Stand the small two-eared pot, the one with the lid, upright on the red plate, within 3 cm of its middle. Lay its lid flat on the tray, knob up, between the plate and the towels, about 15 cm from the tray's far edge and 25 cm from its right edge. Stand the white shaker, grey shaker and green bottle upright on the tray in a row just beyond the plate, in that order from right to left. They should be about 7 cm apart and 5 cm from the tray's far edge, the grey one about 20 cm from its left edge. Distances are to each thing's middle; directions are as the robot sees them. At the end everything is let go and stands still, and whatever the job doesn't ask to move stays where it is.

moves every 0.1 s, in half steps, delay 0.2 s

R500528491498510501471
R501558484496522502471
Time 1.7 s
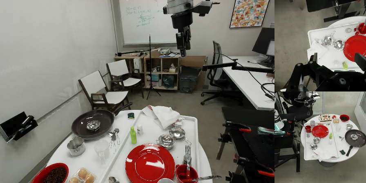C526 R553534397523597508452519414088e636443328

R500564482495524503473
R497580479493528503483
R495586480494532505492
R495588480494536505500
R497592479494538505500
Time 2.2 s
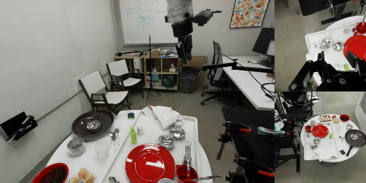C526 R554544394524597503443517419058e634443329

R496594478492538506500
R497592479492538506500
R497594479492538506500
R497594479494540505500
R497592479494538505500
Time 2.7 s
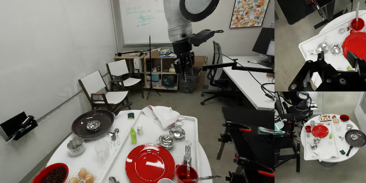C526 R554562388522597493426512434058e628444333

R497594479494538505500
R497594479494540505500
R498592481494538505500
R499594480494538505500
R499596480494540505500
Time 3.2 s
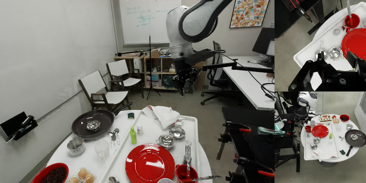C526 R554579383518597484413508452058e621445337

R499592480493538503500
R500594482495538503500
R499596483495540503500
R497594484495538503500
R498596481495538503500
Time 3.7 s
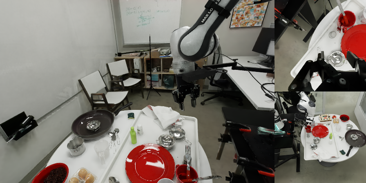C526 R554595379512597477405504469058e613448342

R497598479495538503500
R496596478495538503500
R497596479493538503500
R497598479493536503500
R497596484493534503500
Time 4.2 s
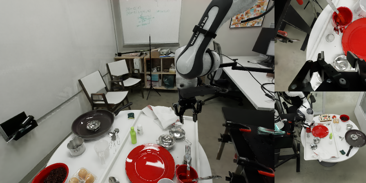C526 R555613374504595470400502495058e602455350

R497598484493534503500
R491596486494532505500
R488590488494530505500
R487572495495524504500
R486562498495520504500
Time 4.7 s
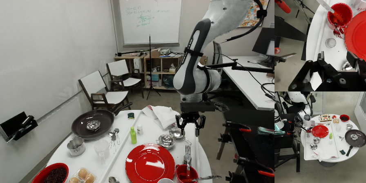C526 R556629368496594466401502516058e593464358

R485552501498518505500
R485544501498516505500
R485540501498514505500
R486534502500512504500
R486530504500510504500
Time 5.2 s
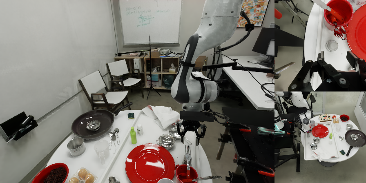C526 R556638366492593464403502526058e590471366

R488528503500510504500
R488526503500510504500
R488526503500508504500
R489520505499506503500
R490516507
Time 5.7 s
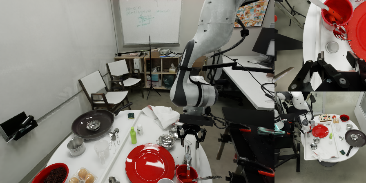C526 R556642365489593464405501532058e589475370

R490510507
R490506507
R490504507
R491504509
R492504506
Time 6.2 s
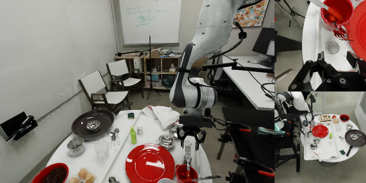C526 R556644365489592463405502533058e588477371

R495504504
R499504503
hold
hold
hold
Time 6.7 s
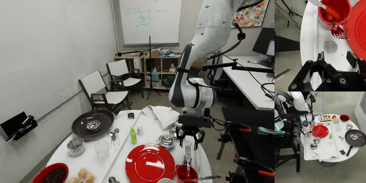C526 R555644366488592464406501534058e588478372

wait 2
R498518492
R498536486
R498536486
R497542484
R494542487
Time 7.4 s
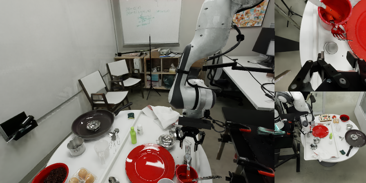C526 R554647364488593464406500534058e588480374

R493540490
R494536492
R496526495
R496522497
R496520497
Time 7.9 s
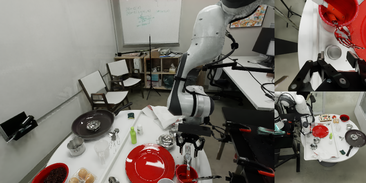C526 R554653362488592464406501533058e586487377

R496520495
R496520495
R496522495
R496516497
R497512499
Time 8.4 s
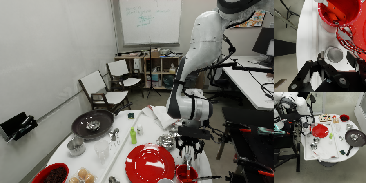C526 R553656361488592464406501534058e585490379

R501506502
hold
hold
hold
hold
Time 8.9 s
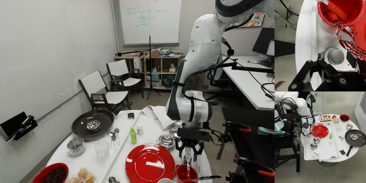C526 R553658361488592464406501534058e584492380

hold
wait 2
R499500498500500500460
R500500500500500500460
R500500500500500500460
R500500500500500500460
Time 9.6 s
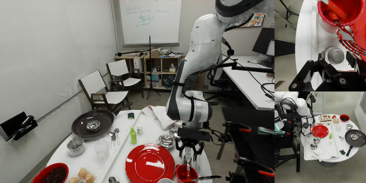C526 R553658361488592464406501534047e585492380

R500500500500500500461
R500500500500500500461
R500500500500500500461
hold
hold
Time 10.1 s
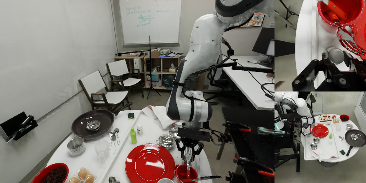C526 R553658361488592464406501534039e585491379

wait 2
R500488500
R500474500
R488448512
R475422523
R459410530500502500490
R448406529
R434422520496502497490
R426442511496504495490
R417460506496504495490
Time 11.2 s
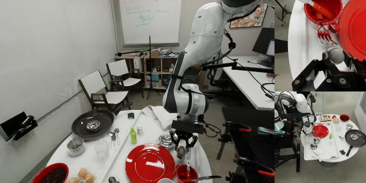C526 R545649367485593466406498535039e584485374

R440476500495502494490
R440484500495502494490
R434490500495502494490
R419494503495502494490
R436498501495502494490
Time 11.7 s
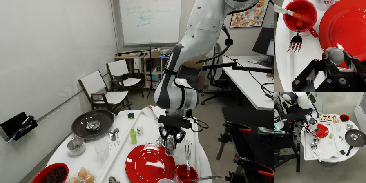C526 R530644370484593467407497538039e580482366

R432504501495502494490
R429506500495502494490
R418506504495502494490
R434506500495502494490
R429506500497502493490
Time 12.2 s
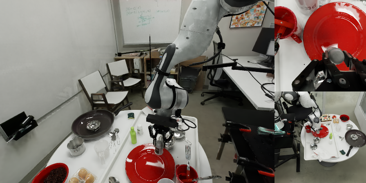C526 R517643371482593467408497540039e576484363

R426506502496500491490
R415506503496500491490
R432504501496500491490
R430506502497502493490
R427506504497502493490
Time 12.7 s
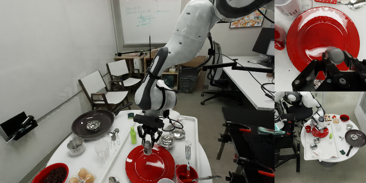C526 R500644372481592467409496542039e571491360

R414506505496502491490
R433506503498500490490
R428508503498500490490
R426510502498500490490
R422510504498500490490
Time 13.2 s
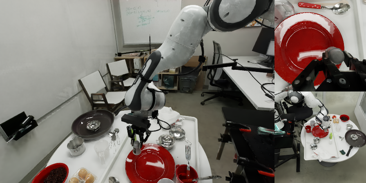C526 R488645374480592466410496544039e567497358

R431508504500500491490
R441512502500500491490
R451512499499500489490
R460512499499498489490
R466510498499498489490
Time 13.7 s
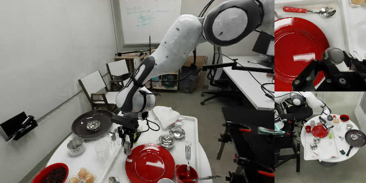C526 R475646375479592466411496546039e563506357

R473506499499498489490
R477504498501498488490
R480502496501498488490
R480502496501498488490
R481502493501498488490
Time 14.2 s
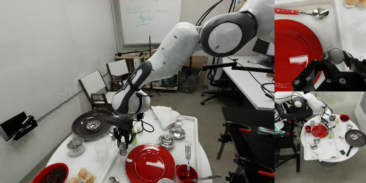C526 R469648376478591466412496547039e562512356

R488500494502496490490
R495498494502496490490
R499498494501496488490
R501496493501496488490
R503494492501496488490
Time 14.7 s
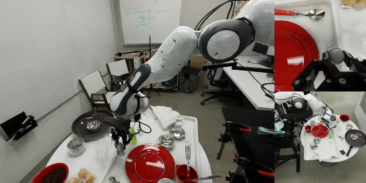C526 R466649376478591466412496547039e561515356

R503494492501496488490
R503494492500498491490
R502496495499500494490
hold
hold
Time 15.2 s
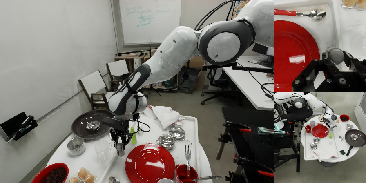C526 R466648375482592466411499545039e561516355

hold
hold
hold
hold
hold
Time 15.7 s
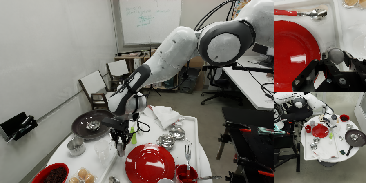C526 R466649375483593466411501546039e560517355

R496506500
R496516500
R496526500
R498534501
R498528501
R500524500
R500520500
R500518500
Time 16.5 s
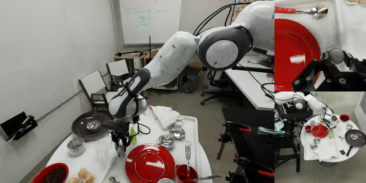C526 R467653375484593466411501546039e560520355

R499516498
R499516498
R499518498
R497518499
R496514500
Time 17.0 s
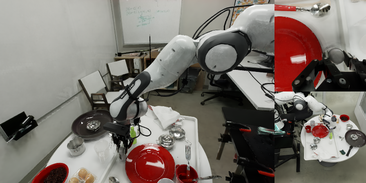C526 R468656375485593466411502546039e560522355

R494508501
R492506502
R492506502
R492506502
R494506501
R494506501
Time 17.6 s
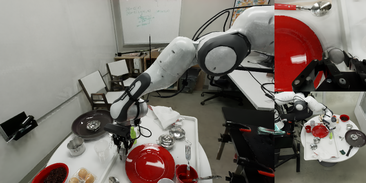C526 R468657375485593465411503546039e560523355

R496506502
R496506502
R500506500
R500504500
R502504499
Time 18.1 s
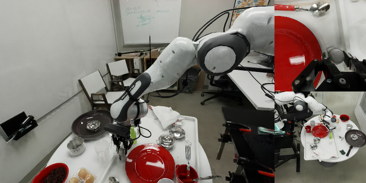C526 R467658375483592465411501546039e560524355

R503504501
R503504501
R503504501502500499523
R503504501502500499523
R503502501502500499523
R504500498502500499517
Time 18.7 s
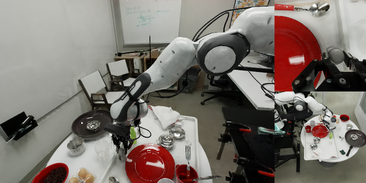C526 R467658375483592466411500546045e560524355

R499478498500500500508
R496458497
R506432513504500498500
R517410527506502495500
R543396557518506487500
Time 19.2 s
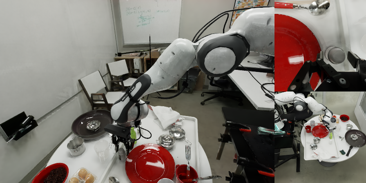C526 R467658375482593467411499546062e560523355

R565390582529512477500
R576400586532516474500
R575414575530516475500
R572432559525514477500
R566446546519514480500
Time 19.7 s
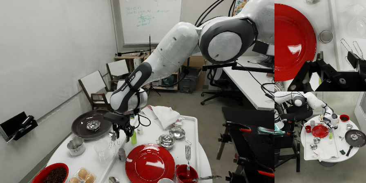C526 R470643390487598482413498549062e560512353

R558454539516512483500
R551458533514512487500
R546460527510510489500
R541462520508510489500
R537464518508510489500
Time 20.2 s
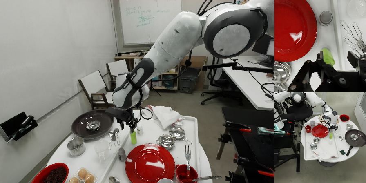C526 R476639399494600493415499552062e560506349

R536464514506510490500
R535466512506510490500
R535464512507510492500
R534466511506508493500
R529468506504508494500
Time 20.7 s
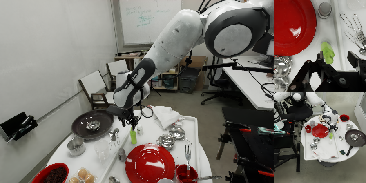C526 R478637402497600498416498554062e560505348

R528470502502508495500
R525470501500508496500
R524472500500506496500
R524472500500506496500
R523474498500506496500
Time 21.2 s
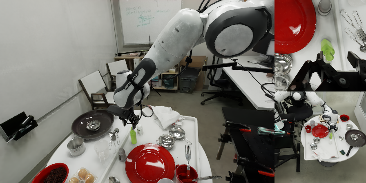C526 R479637403498600500416498555062e560505347

R522482494498504496500
R517492494
R511500495
R505504497
R500506500
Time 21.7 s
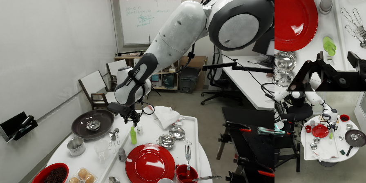C526 R482632403499600500418499557062e561500346

R498504501
R496502502
R495502503
R495502503
R495502503
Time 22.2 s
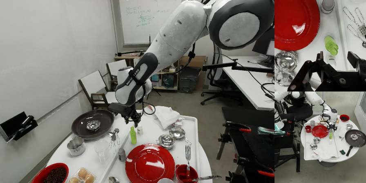C526 R483633403500600500418500557062e561500346

R495502503
R495502503
R495502503
R495502503
R495504503
R497504504
R499506503
R499506503
R499506503
R499504503
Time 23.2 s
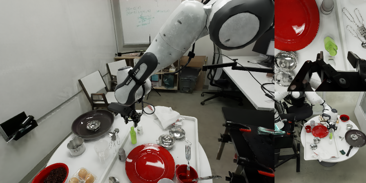C526 R482633403500600499418500557062e561500346

hold
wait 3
R503514505
R505526511
R505526511
R502532508
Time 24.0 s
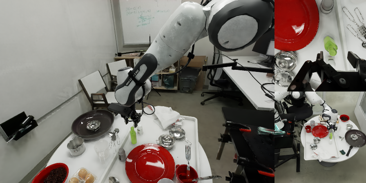C526 R483634404500600500418500557062e561502347

R497532504
R494530501
R491528500
R489520501
R489518501
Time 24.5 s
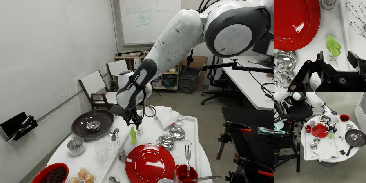C526 R484639405502600499418502557062e560505348

R489518501
R489520501
R489520501
R489516501
R487512502501500506500
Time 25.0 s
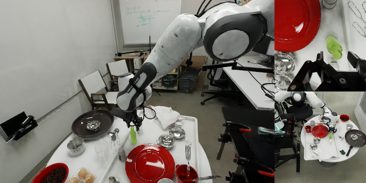C526 R484642405502600499418502557062e560507348

R487506502501500506500
R487504502501500506500
R489502501501500506500
R489504501501500506500
R492504502
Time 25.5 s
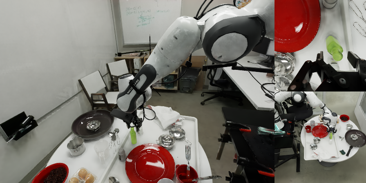C526 R484643405502600499418502557062e560509349

R496502500
hold
hold
hold
hold
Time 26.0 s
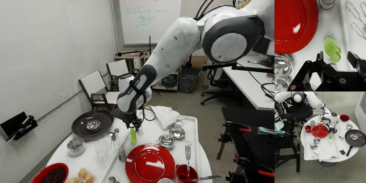C526 R483644405500600500418500557062e560509349

hold
R502500499500500500460
R502500499500500500460
R502500499500500500460
R502500499500500500460
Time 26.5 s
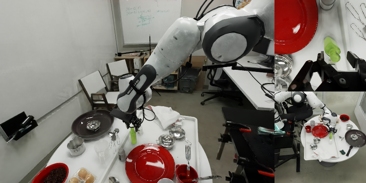C526 R483644405500600499418500557050e560509349

R504500498500500500460
R504500498500500500468
R504500498500500500477
R504500498500500500479
R504500498500500500480
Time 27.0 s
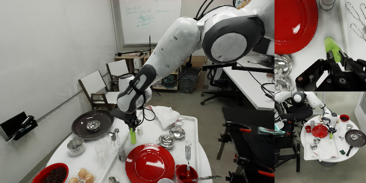C526 R483644405499600499418500557020e560509349

R504500498500500500480
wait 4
R504486498
R504474498
R500448491
R498424481
R491396462
R489378445
R487380417499502494490
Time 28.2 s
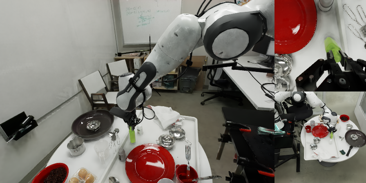C526 R481640404498600500418498557020e560506348

R488390395498502492490
R490416390499504489490
R493438397501504488490
R498454412501504488490
R497464419501504488490
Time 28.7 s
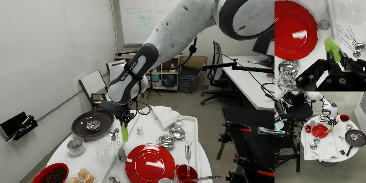C526 R473623389495600499417496556020e562494339

R494468423502504490490
R492470426504504489490
R489484426504504489490
R484496424504504489490
R490500447502504490490
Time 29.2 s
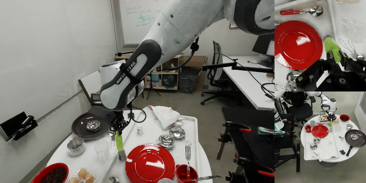C526 R468619372495600498417497556020e562492332

R486522462502504490490
R484540476503502492490
R481550483503502492490
R482540491506502493490
R479538497504504494490
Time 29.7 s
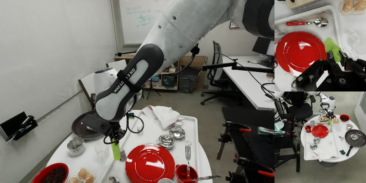C526 R466623360497600498417499556020e561494327

R479532501505504496490
R479530503505504496490
R479528503503502496490
R480524505
R480522505
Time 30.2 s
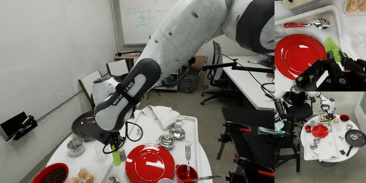C526 R465630359498600498417500556020e559499327

R480520505
R482518504
R482518504
R482512504
R483506506
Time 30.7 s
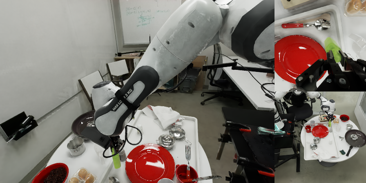C526 R464634359499600498417500555020e558503327

R485502505
R485500505
R486498504
R486500504
R489500505
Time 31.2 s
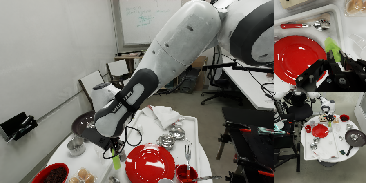C526 R464635359499600498417500556020e557504327

R495502503
hold
hold
R504498498
R504496498
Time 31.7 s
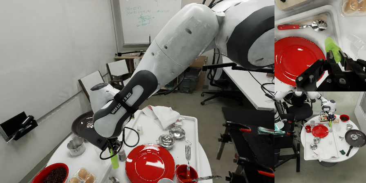C526 R462635359499600500418499557020e557506328

R502496499
R503498501
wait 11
R504512498
R504524498
R504526498
R503532496
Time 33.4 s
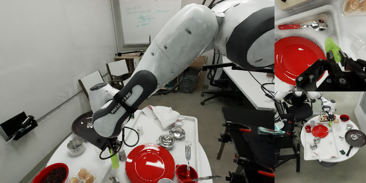C526 R462635359500600499418500557020e557507328

R499534498
R495532498
R489530501
R485528501
R481528502
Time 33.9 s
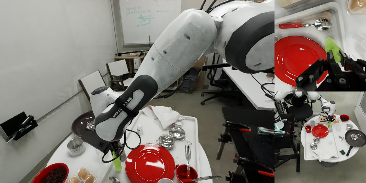C526 R464639359502600499418502557020e556508328

R481530502501502506490
R481526502501502506490
R479522503501502506490
R479516501501502506490
R479512501501502506490
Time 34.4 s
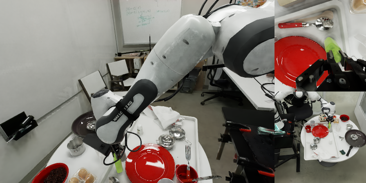C526 R465642359503600499417503556020e556510328

R479512501501502506490
R481512502501502506490
R483512501501502506490
R487510502
R492506502
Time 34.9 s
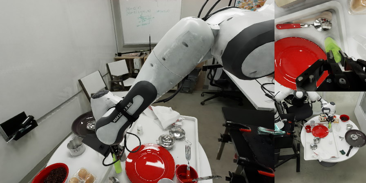C526 R464643359502600499418502557020e556512329

R496502500
hold
hold
hold
hold
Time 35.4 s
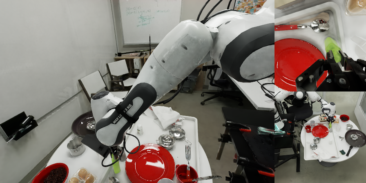C526 R462644359500600500418500557020e556513329

R502500499500500500540
R502500499500500500540
R502500499500500500540
R501498497500500500533
R501478497500500500525
R501460497500500500516
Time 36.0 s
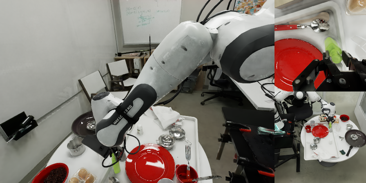C526 R462645359500600500418500557046e556513329

R508444512500500500507
R516430525
R537434551
R556444571
R568454583497498495500
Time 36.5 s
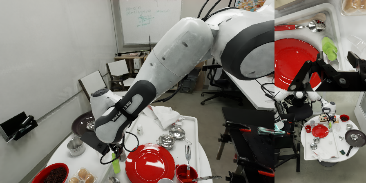C526 R461640362497600501419498558062e556511330

R558466561497496495500
R557476559498496496500
R556484557498494496500
R560488567499494498500
R552488553
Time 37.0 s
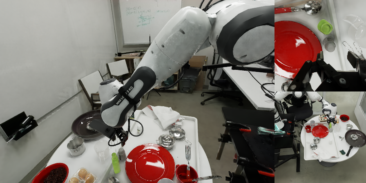C526 R468637376499600500419499559062e557506336

R553490557
R553492559
R556494566
R548492550
R547494553
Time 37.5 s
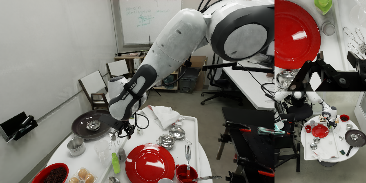C526 R474639388499600501419499558062e558505341

R546498555
R550502563
R541500549
R543506553
R542510555
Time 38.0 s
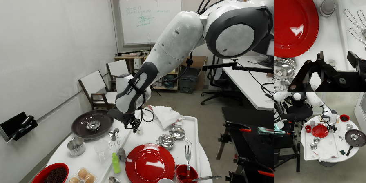C526 R481640402499600501419499558062e560506347

R542512560
R537512554
R530510545
R522508536
R515506531
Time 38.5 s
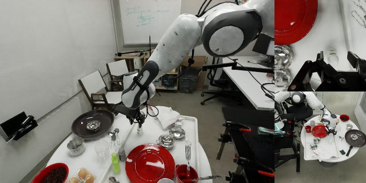C526 R490643414500600501419500559062e562507354

R510506526
R507504523
R505504520
R504502518
R504502518
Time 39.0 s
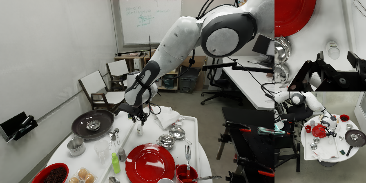C526 R493644419500600500419500558062e563508357

R504502518
R502502514
R502500508
R500500504
hold
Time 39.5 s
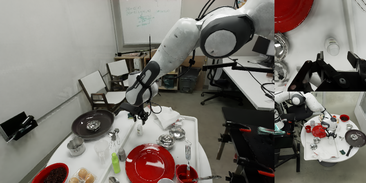C526 R494645422500600501419499558062e563509359

hold
hold
hold
hold
hold
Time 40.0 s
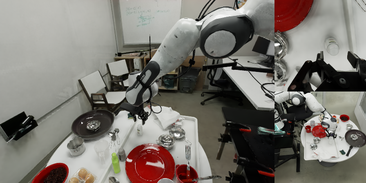C526 R494645422499600500418499557062e563509359

hold
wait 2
R500518500
R500534504
R500534504
R500540504
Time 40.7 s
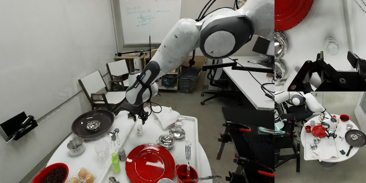C526 R494646422499600500418499557062e563510359

R498538505
R497534504
R495530504
R495522504
R494518505
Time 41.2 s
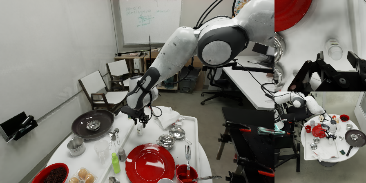C526 R494653423500600499417500556062e563515361

R494516505
R495518504
R495520504
R497518504
R495512504
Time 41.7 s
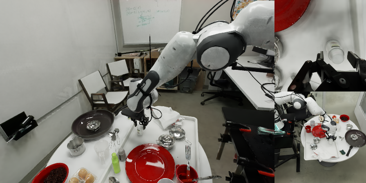C526 R494657423500600499417501556062e563519361

R495506504
R495500503
R495498503
R495498503
R497500504
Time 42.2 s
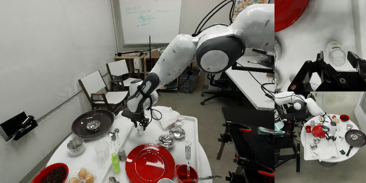C526 R494658423500600499417500556062e563521362

hold
hold
hold
hold
hold
hold
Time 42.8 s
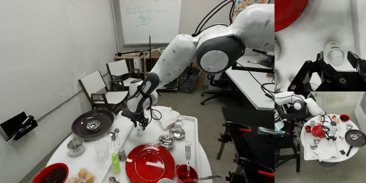C526 R494658423499600499417500556062e563521362

hold
hold
R499500498499500498460
R499500498499500498460
R500500500499500498460
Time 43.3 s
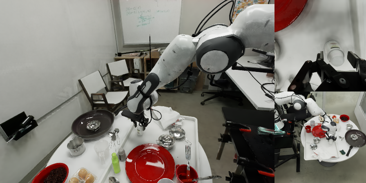C526 R494658423499600500418500557059e563521362

R502500499499500498460
R502500499499500498460
R502500499499500498460
R502500499499500498460
R504500498499500498460
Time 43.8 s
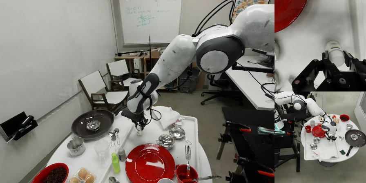C526 R493658423499600500418499557039e563521362

hold
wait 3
R503486501
R503474501
R491452482
R477430462
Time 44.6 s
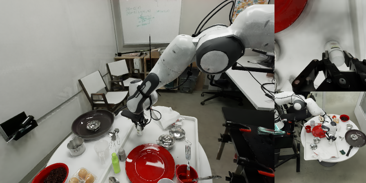C526 R493658423499600499418500557039e563521361

R465428437
R461434419
R474448422
R478466422
R482478424
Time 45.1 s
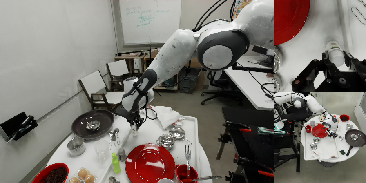C526 R484650414498600498418499557039e561517357

R482482429
R487484440
R489484450
R493486461
R494486469
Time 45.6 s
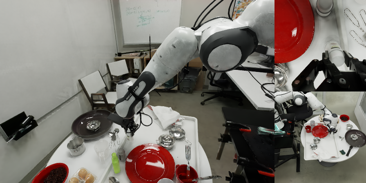C526 R477650400499600498418500557039e559516350

R495486476
R497488479
R497488484
R496488486
R496488486
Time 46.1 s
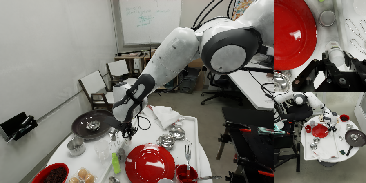C526 R475650395499600498418500557039e558516347

R493488486
R495488489
R497490493
R499490498
R501490502
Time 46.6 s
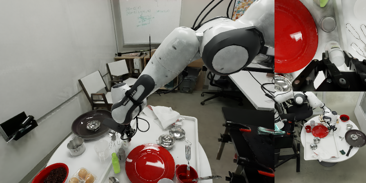C526 R474650392499600498418501557039e558516346

R502490504
R502490504
R501490502
R500492500
R501492497
R502494499
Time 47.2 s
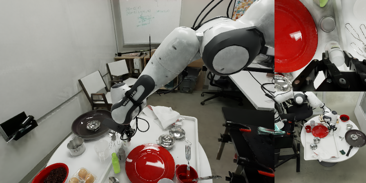C526 R474649392500600499418500557039e558516345

R504494498
R504496500
R504498500
R504500498
R504500498
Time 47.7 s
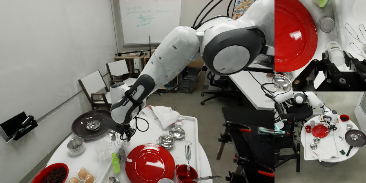C526 R473648392500600500418500557039e558515345

R504500498
R504500498
R504500498
hold
hold
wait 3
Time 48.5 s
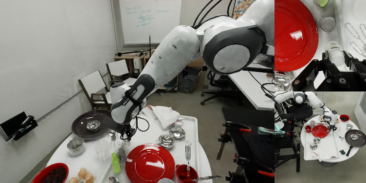C526 R474648392500600499418500557039e558515345

hold
R499516498
R501528497
R499530498
R496536502
R494540505
R490542507
R486540509
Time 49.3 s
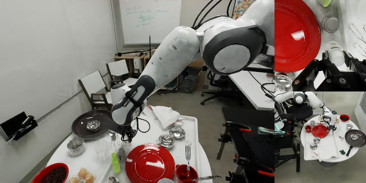C526 R476651390502600498418502557039e557516345

R481538511503500505490
R477538513503500507490
R476540514503500507490
R476538514503500507490
R474532515503500507490
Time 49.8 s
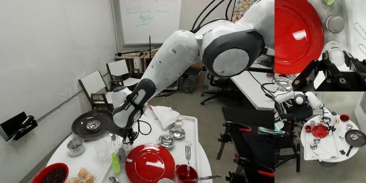C526 R477654390503600498418503557039e557517345

R474526515503500507490
R474522515503500507490
R476520514503500507490
R476520514503500507490
R477520513503500505490
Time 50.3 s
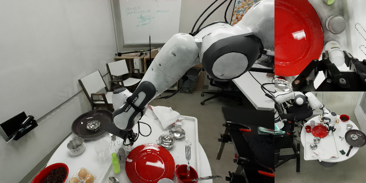C526 R477656390502600499418503557039e557520345

R480512509
R483504506
R489500501
R495500498
hold
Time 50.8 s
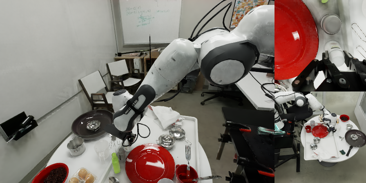C526 R474658392500600500418500557039e557523346

R504498498
R505498497
R505498497
R505498497
R505498497
R505498497
R505498497
R505498497
R505498497
R505498497
R505498497
R505498497
R505498497
R505498497
R505498497499500498522
R505498497499500498522
R505498497499500498522
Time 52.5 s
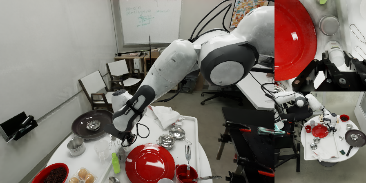C526 R474658392500600500418500557039e557524346

R502494499500500500516
R496474502500500500507
R492458502
R504430509
R517408516
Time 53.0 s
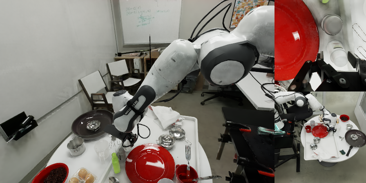C526 R475658392500600500418500557062e557522346

R526418517
R532434516
R557452513
R578464511
R584470513
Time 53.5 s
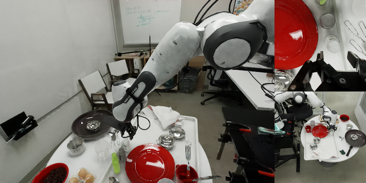C526 R477645394500600499419500558062e559510346

R590476513
R594480511
R597486509501498506500
R577488508501500506500
R575492504499500507500
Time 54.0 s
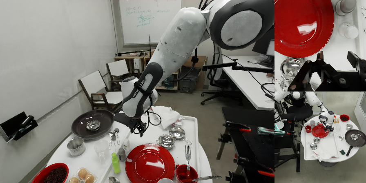C526 R492643395503600500418503557062e561500346

R574494502500500509500
R580498502498500510500
R566496504500502509500
R568496508499502507500
R571498509500502509500
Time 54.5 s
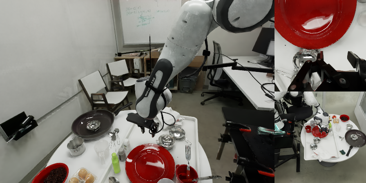C526 R510645393503600500417503556062e565492347

R573498510500502509500
R565498511502502508500
R555496514502502508500
R542494513502502508500
R534494515502502508500
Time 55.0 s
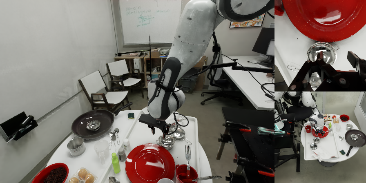C526 R524646392503600499417503556062e568487350

R526494517502502508500
R520494519503502505500
R514496520503502505500
R512496521503502507500
R510496522503502507500
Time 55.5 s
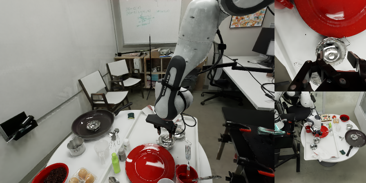C526 R531647392503600498417503556062e570485353

R512496521503502507500
R508496523503504507500
R502494523503504507500
R496494524503504507500
R493494523503502505500
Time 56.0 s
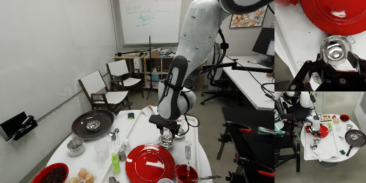C526 R534647391502600498417503556062e571485354

R491494524503502505500
R491494522503502505500
R492496521503502505500
R494498516
R494502510
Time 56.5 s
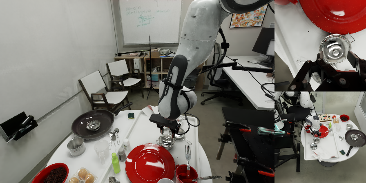C526 R534646393501600499417501556062e571484354

R495502503
R493504499
R493504499
R496504500
R499504503
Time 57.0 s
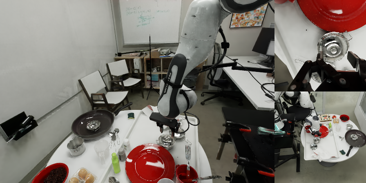C526 R534646394500600499418500557062e572484355

R501504502
R501504502
R501504502
R501504502
R501504502
R501504502
R501504502
R501504502
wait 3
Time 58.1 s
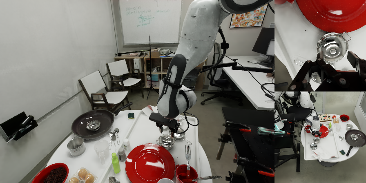C526 R533646394499600499418500557062e571485355

hold
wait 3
R503512501500500500476
R504522505500500500476
R503530507500500500479
R502532508500500500488
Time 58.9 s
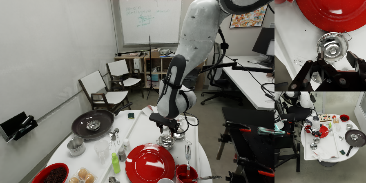C526 R534647394500600499418500557049e571486355

R499530507
R496526506
R495524504
R495522503
R494522501
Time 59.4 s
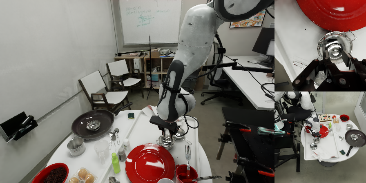C526 R535652395501600499418501557037e569489356

R494516501
R492510502
R492506502
R493502499
R493502499
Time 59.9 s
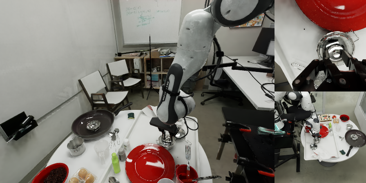C526 R535655395502600500418502557037e569492357

R495500498
hold
hold
hold
hold
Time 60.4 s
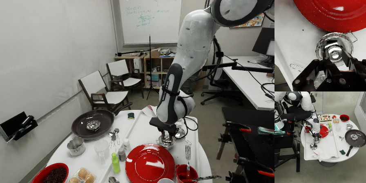C526 R534655395500600499418500557037e569492358

hold
hold
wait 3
R502500499500500500462
R502500499500500500462
R502500499500500500465
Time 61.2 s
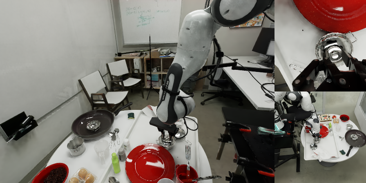C526 R534655395500600499418500557036e569492359

R502500499500500500474
R502500499500500500483
R502500499500500500484
R502500499500500500484
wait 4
R502488499
R502474499
R486456509
R472436520
R452432534
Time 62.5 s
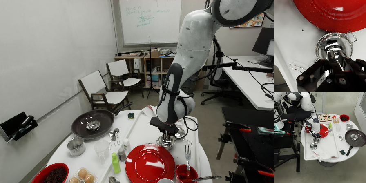C526 R534655395499600500418500557016e569492358

R436436542
R437450539
R432472543
R429488547497502495490
R431500551498502492490
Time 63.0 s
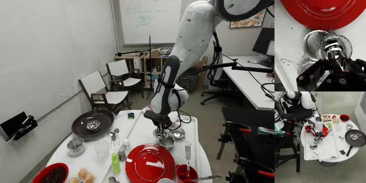C526 R525646402497600501417497556016e570489356

R435522549498502492490
R444538545500502491490
R450544539500500491490
R464548531500500491490
R472542524501500493490
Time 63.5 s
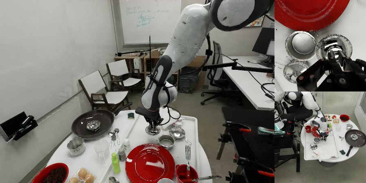C526 R514647409496600499418497557016e567494357

R480536518501500493490
R485528516499502494490
R485520516499502494490
R485516516499502494490
R487516515499502494490
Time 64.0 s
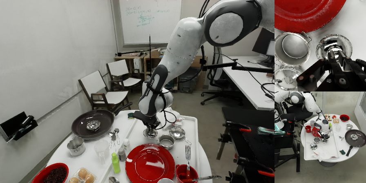C526 R510655411497600500418498557016e565503358

R488516512499500494490
R490512511499500494490
R491506509499500494490
R491500509499500494490
R493498508497502495490
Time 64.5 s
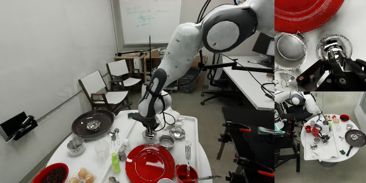C526 R509658412497600500418497556016e564506359

R493496508497502495490
R494496507497502495490
R496496506499500494490
R498498505
hold
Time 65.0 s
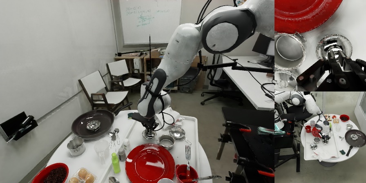C526 R509658413498600500418499557016e564507359

hold
hold
hold
hold
hold
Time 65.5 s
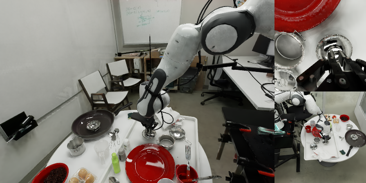C526 R509658414500600500418500557016e564508359

hold
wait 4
R501510497
R502518495
R502520495
R498522496
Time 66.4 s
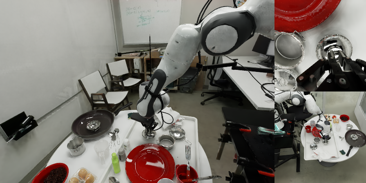C526 R509658414500600500418500557016e564508359

R495522498
R491524500
R489520501
R489520501
R489522501
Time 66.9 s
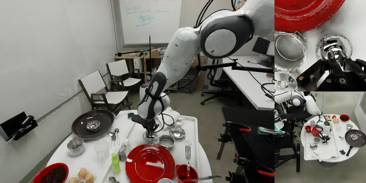C526 R510661413501600500417501556016e563510359

R489518501
R489514501
R489510501
R489506501
R489506501
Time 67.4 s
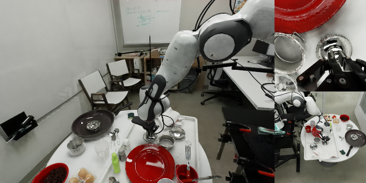C526 R510664413502600500417502556016e563512359

R492504502
R495504503
R499502503
hold
hold
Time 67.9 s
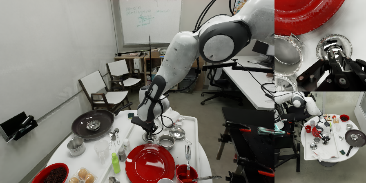C526 R508664413500600500418500557016e563513360

hold
hold
R502502499500500500522
R502500499500500500522
R502500499500500500522
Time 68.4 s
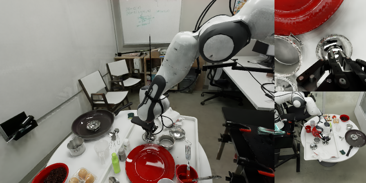C526 R508664413500600500418500557016e563513360

R502498499498500501514
R502482499498500501506
R501466497
R512438488496500497500
R525412477495500494500
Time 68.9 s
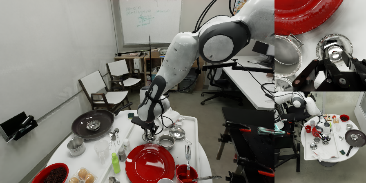C526 R509664413500600500418500557038e563513360

R548406462490500489500
R565412451488498484500
R565428451488498484500
R566448453490498483500
R563464457490496483500
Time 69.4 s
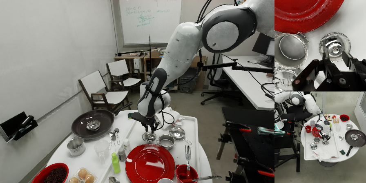C526 R511655411501600498419503558038e564505359

R561474460490496485500
R555476463493496486500
R549474468493496486500
R544472470494496487500
R541470474494498487500
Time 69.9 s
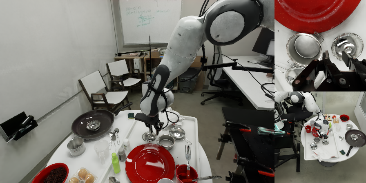C526 R518655406506600494419508558038e565501357

R540470477494498487500
R540470477492498488500
R536468478495498489500
R531468481496498491500
R528468484496498491500
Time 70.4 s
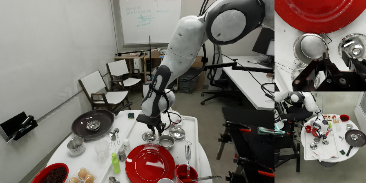C526 R521656404509599493419512557038e565500357

R524468486496498491500
R523468487497498493500
R523468487497498493500
R519470489497498493500
R514478491497498495500
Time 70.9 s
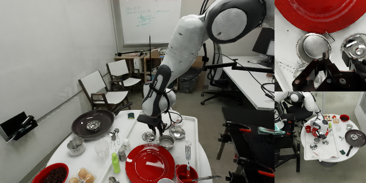C526 R522655403510599492419513557038e565499356

R507488497
R504498500
R503504501
R499508503
R497506504
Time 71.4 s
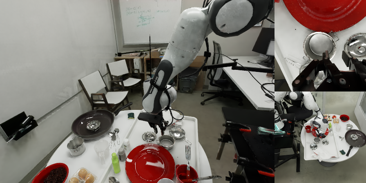C526 R524651401513599490419516556038e566495355

R495506504
R495506504
R495506504
R495506504
R495506504
R495506504
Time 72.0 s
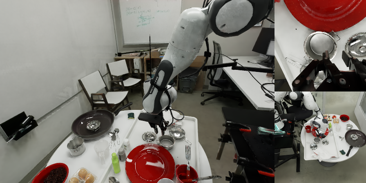C526 R525651401513599490419516556038e566496355

R495506504
R495506504
R495506504
R497504504
R496502502
R498502501
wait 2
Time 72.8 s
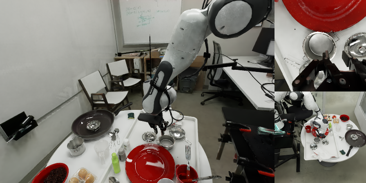C526 R524652402513599490419516556038e565497355

hold
R498514501
R496528500
R496528500
R496534497
R494534496
R494532496
R492530497
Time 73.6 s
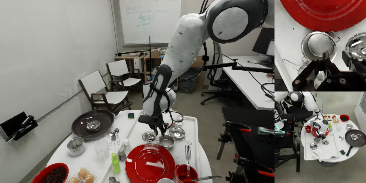C526 R525656402514599490419517556038e565500356

R493522499
R493520499
R492518497
R492520497
R492520497
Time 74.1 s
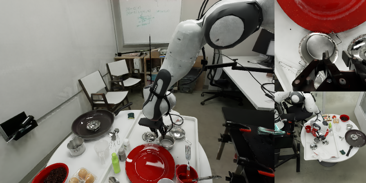C526 R525660402515598491419517556038e564503356

R492516497
R492510497
R492506497
R492502497
R492502497
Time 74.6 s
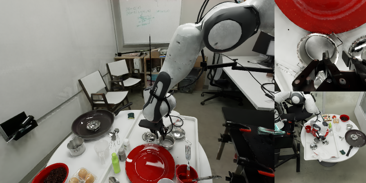C526 R525662402515598491419517556038e563505357

R492502497
R494502496
R496502497
hold
hold
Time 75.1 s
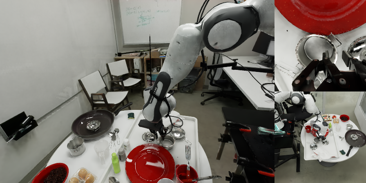C526 R524662402513599491419516556038e564505357

hold
R499500498500500500461
R499500498500500500461
R499498498500500500464
R499498498500498500474
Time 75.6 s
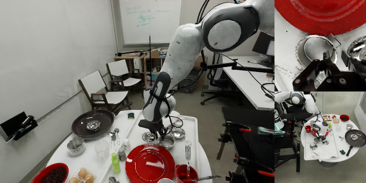C526 R524663402513599491419516557031e564505357

R500498500500498500483
R500498500500498500492
R500498500500498500492
R500498500500498500492
hold
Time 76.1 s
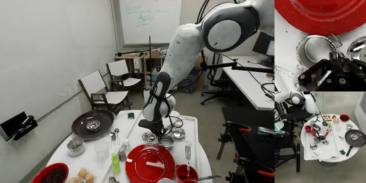C526 R524663401513599490419516557008e564505357

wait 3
R504486503
R504472505
R504450505
R505428506
R498420487
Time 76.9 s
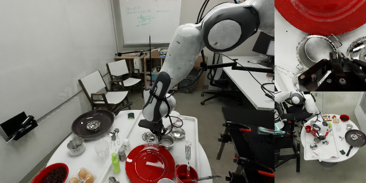C526 R524662402513599491419516556007e564505357

R493418466
R482436438
R471452421497502495492
R472466418497504493492
R469482417497504493492
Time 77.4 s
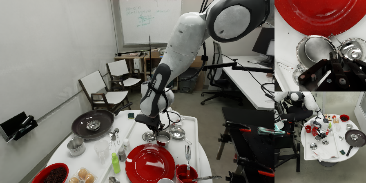C526 R517652399510599492417512555007e564498353

R468490420497506493492
R464494424497506493492
R458500425497506493492
R455506428497506495492
R457512437497506495492
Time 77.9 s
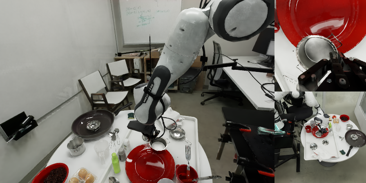C526 R509651385510599493417513554007e562497345

R468516451497506495492
R473518462497506493492
R479516470497506493492
R481514474497506493492
R483512477497504495492
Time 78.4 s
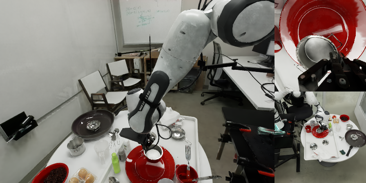C526 R501652373510599492417513555007e560500339

R486510480497504495492
R489510481497504495492
R491508482497506495492
R491508482497506495492
R491506482497506493492
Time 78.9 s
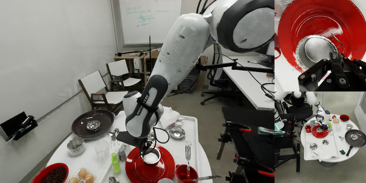C526 R497654370510599492417513554007e559502338

R496506486497504493492
R498504490497504495492
R502504495497504495492
R503502496497506495492
R503502496497506495492
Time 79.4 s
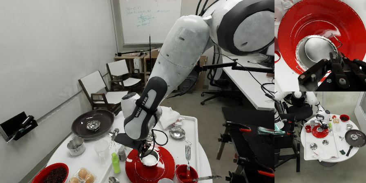C526 R496655368510599492417513554007e558503337

R503502496497506495492
R503502496497504495492
hold
hold
R502500504
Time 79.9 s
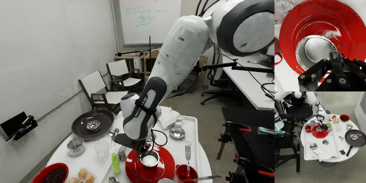C526 R496655367512599491419515556007e558504337

R503500505
R502500504
hold
hold
hold
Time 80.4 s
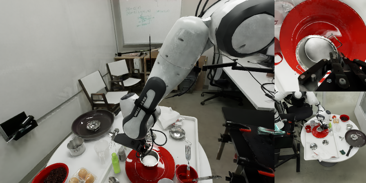C526 R496655368512599490419516557007e558504338

hold
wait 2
R498510501
R499520503
R497520504
R497524504
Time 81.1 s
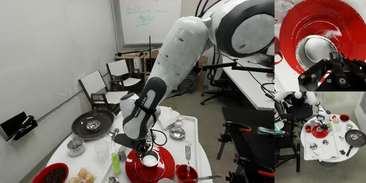C526 R496655368513599490419516556007e558504338

R497522504
R496522502
R495518503
R495518503
R495520503
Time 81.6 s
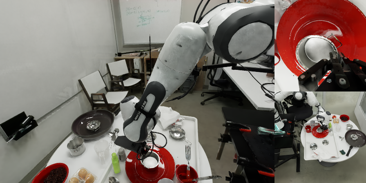C526 R497659368514599490419517556007e557508338

R495518503
R495514503
R495508503
R493504503
R493502503
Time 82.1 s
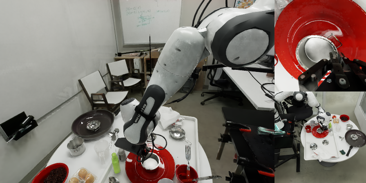C526 R497662368514599490419517556007e557510339

R495502503
R497504504
R498504501
hold
hold
hold
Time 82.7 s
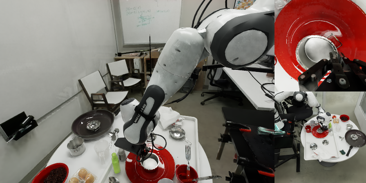C526 R496662368513599490419517556007e557510339

hold
R500500500502500499540
R500500500502500499540
R502498499502500499540
R502498499502500499540
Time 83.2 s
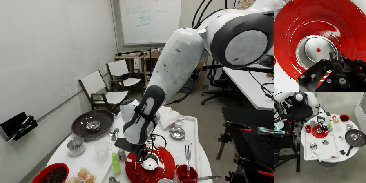C526 R496662368513599490419516556013e557510339

R502474499500500500539
R503448501500500500531
R503406501500500500522
R507368501502500499513
R516338497501500497505
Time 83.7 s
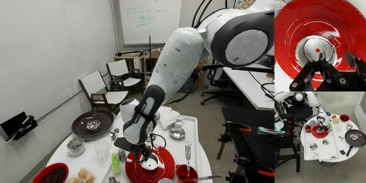C526 R495661369512599491419515556057e557509339

R529322491499500494500
R538362486496500491500
R544370486496500491500
R546376489496500491500
R546408489498500490500
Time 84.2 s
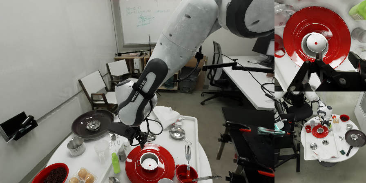C526 R490638370509599492418512556066e562493336

R543434488497500493500
R541462487497500493500
R540478490498500492500
R536484492498500492500
R531482492498500492500
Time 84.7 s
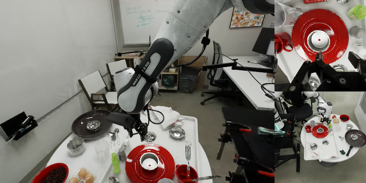C526 R492626369509599492418512557066e566484335

R525480492497500495500
R515482495
R508486498
R504494498
hold
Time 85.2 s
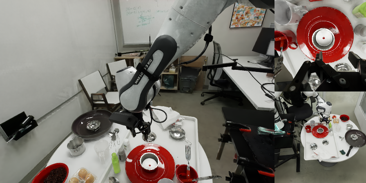C526 R496625368512599491419515556066e567482334

R498506501
R498506501
R496506502
R496506502
R495506503
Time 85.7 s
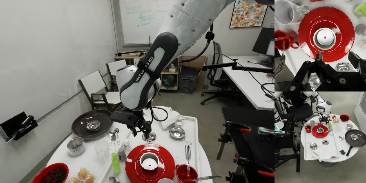C526 R497624368513599491419516557066e568481334

R495506503
R495506503
R495506503
R495506503
R494504501
R494504501
R494502501
R494502501
R494502501
R496502500
hold
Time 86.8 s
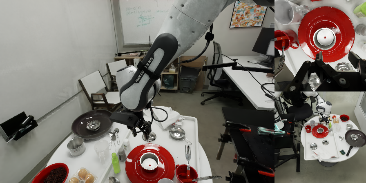C526 R496624368513599491419516556066e567481334

hold
hold
hold
hold
hold
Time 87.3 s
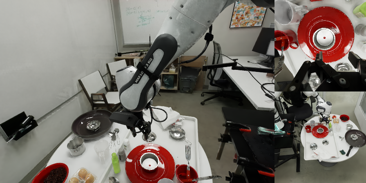C526 R496624368513599491419516556066e567482334

hold
hold
hold
hold
hold
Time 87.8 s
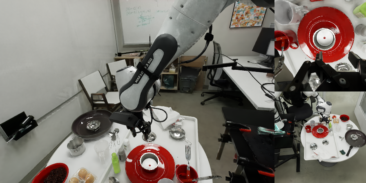C526 R496624368513599491419516556066e567482334

hold
hold
hold
hold
hold
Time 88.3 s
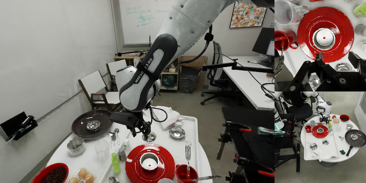C526 R496624368513599491419515556066e567482334

done
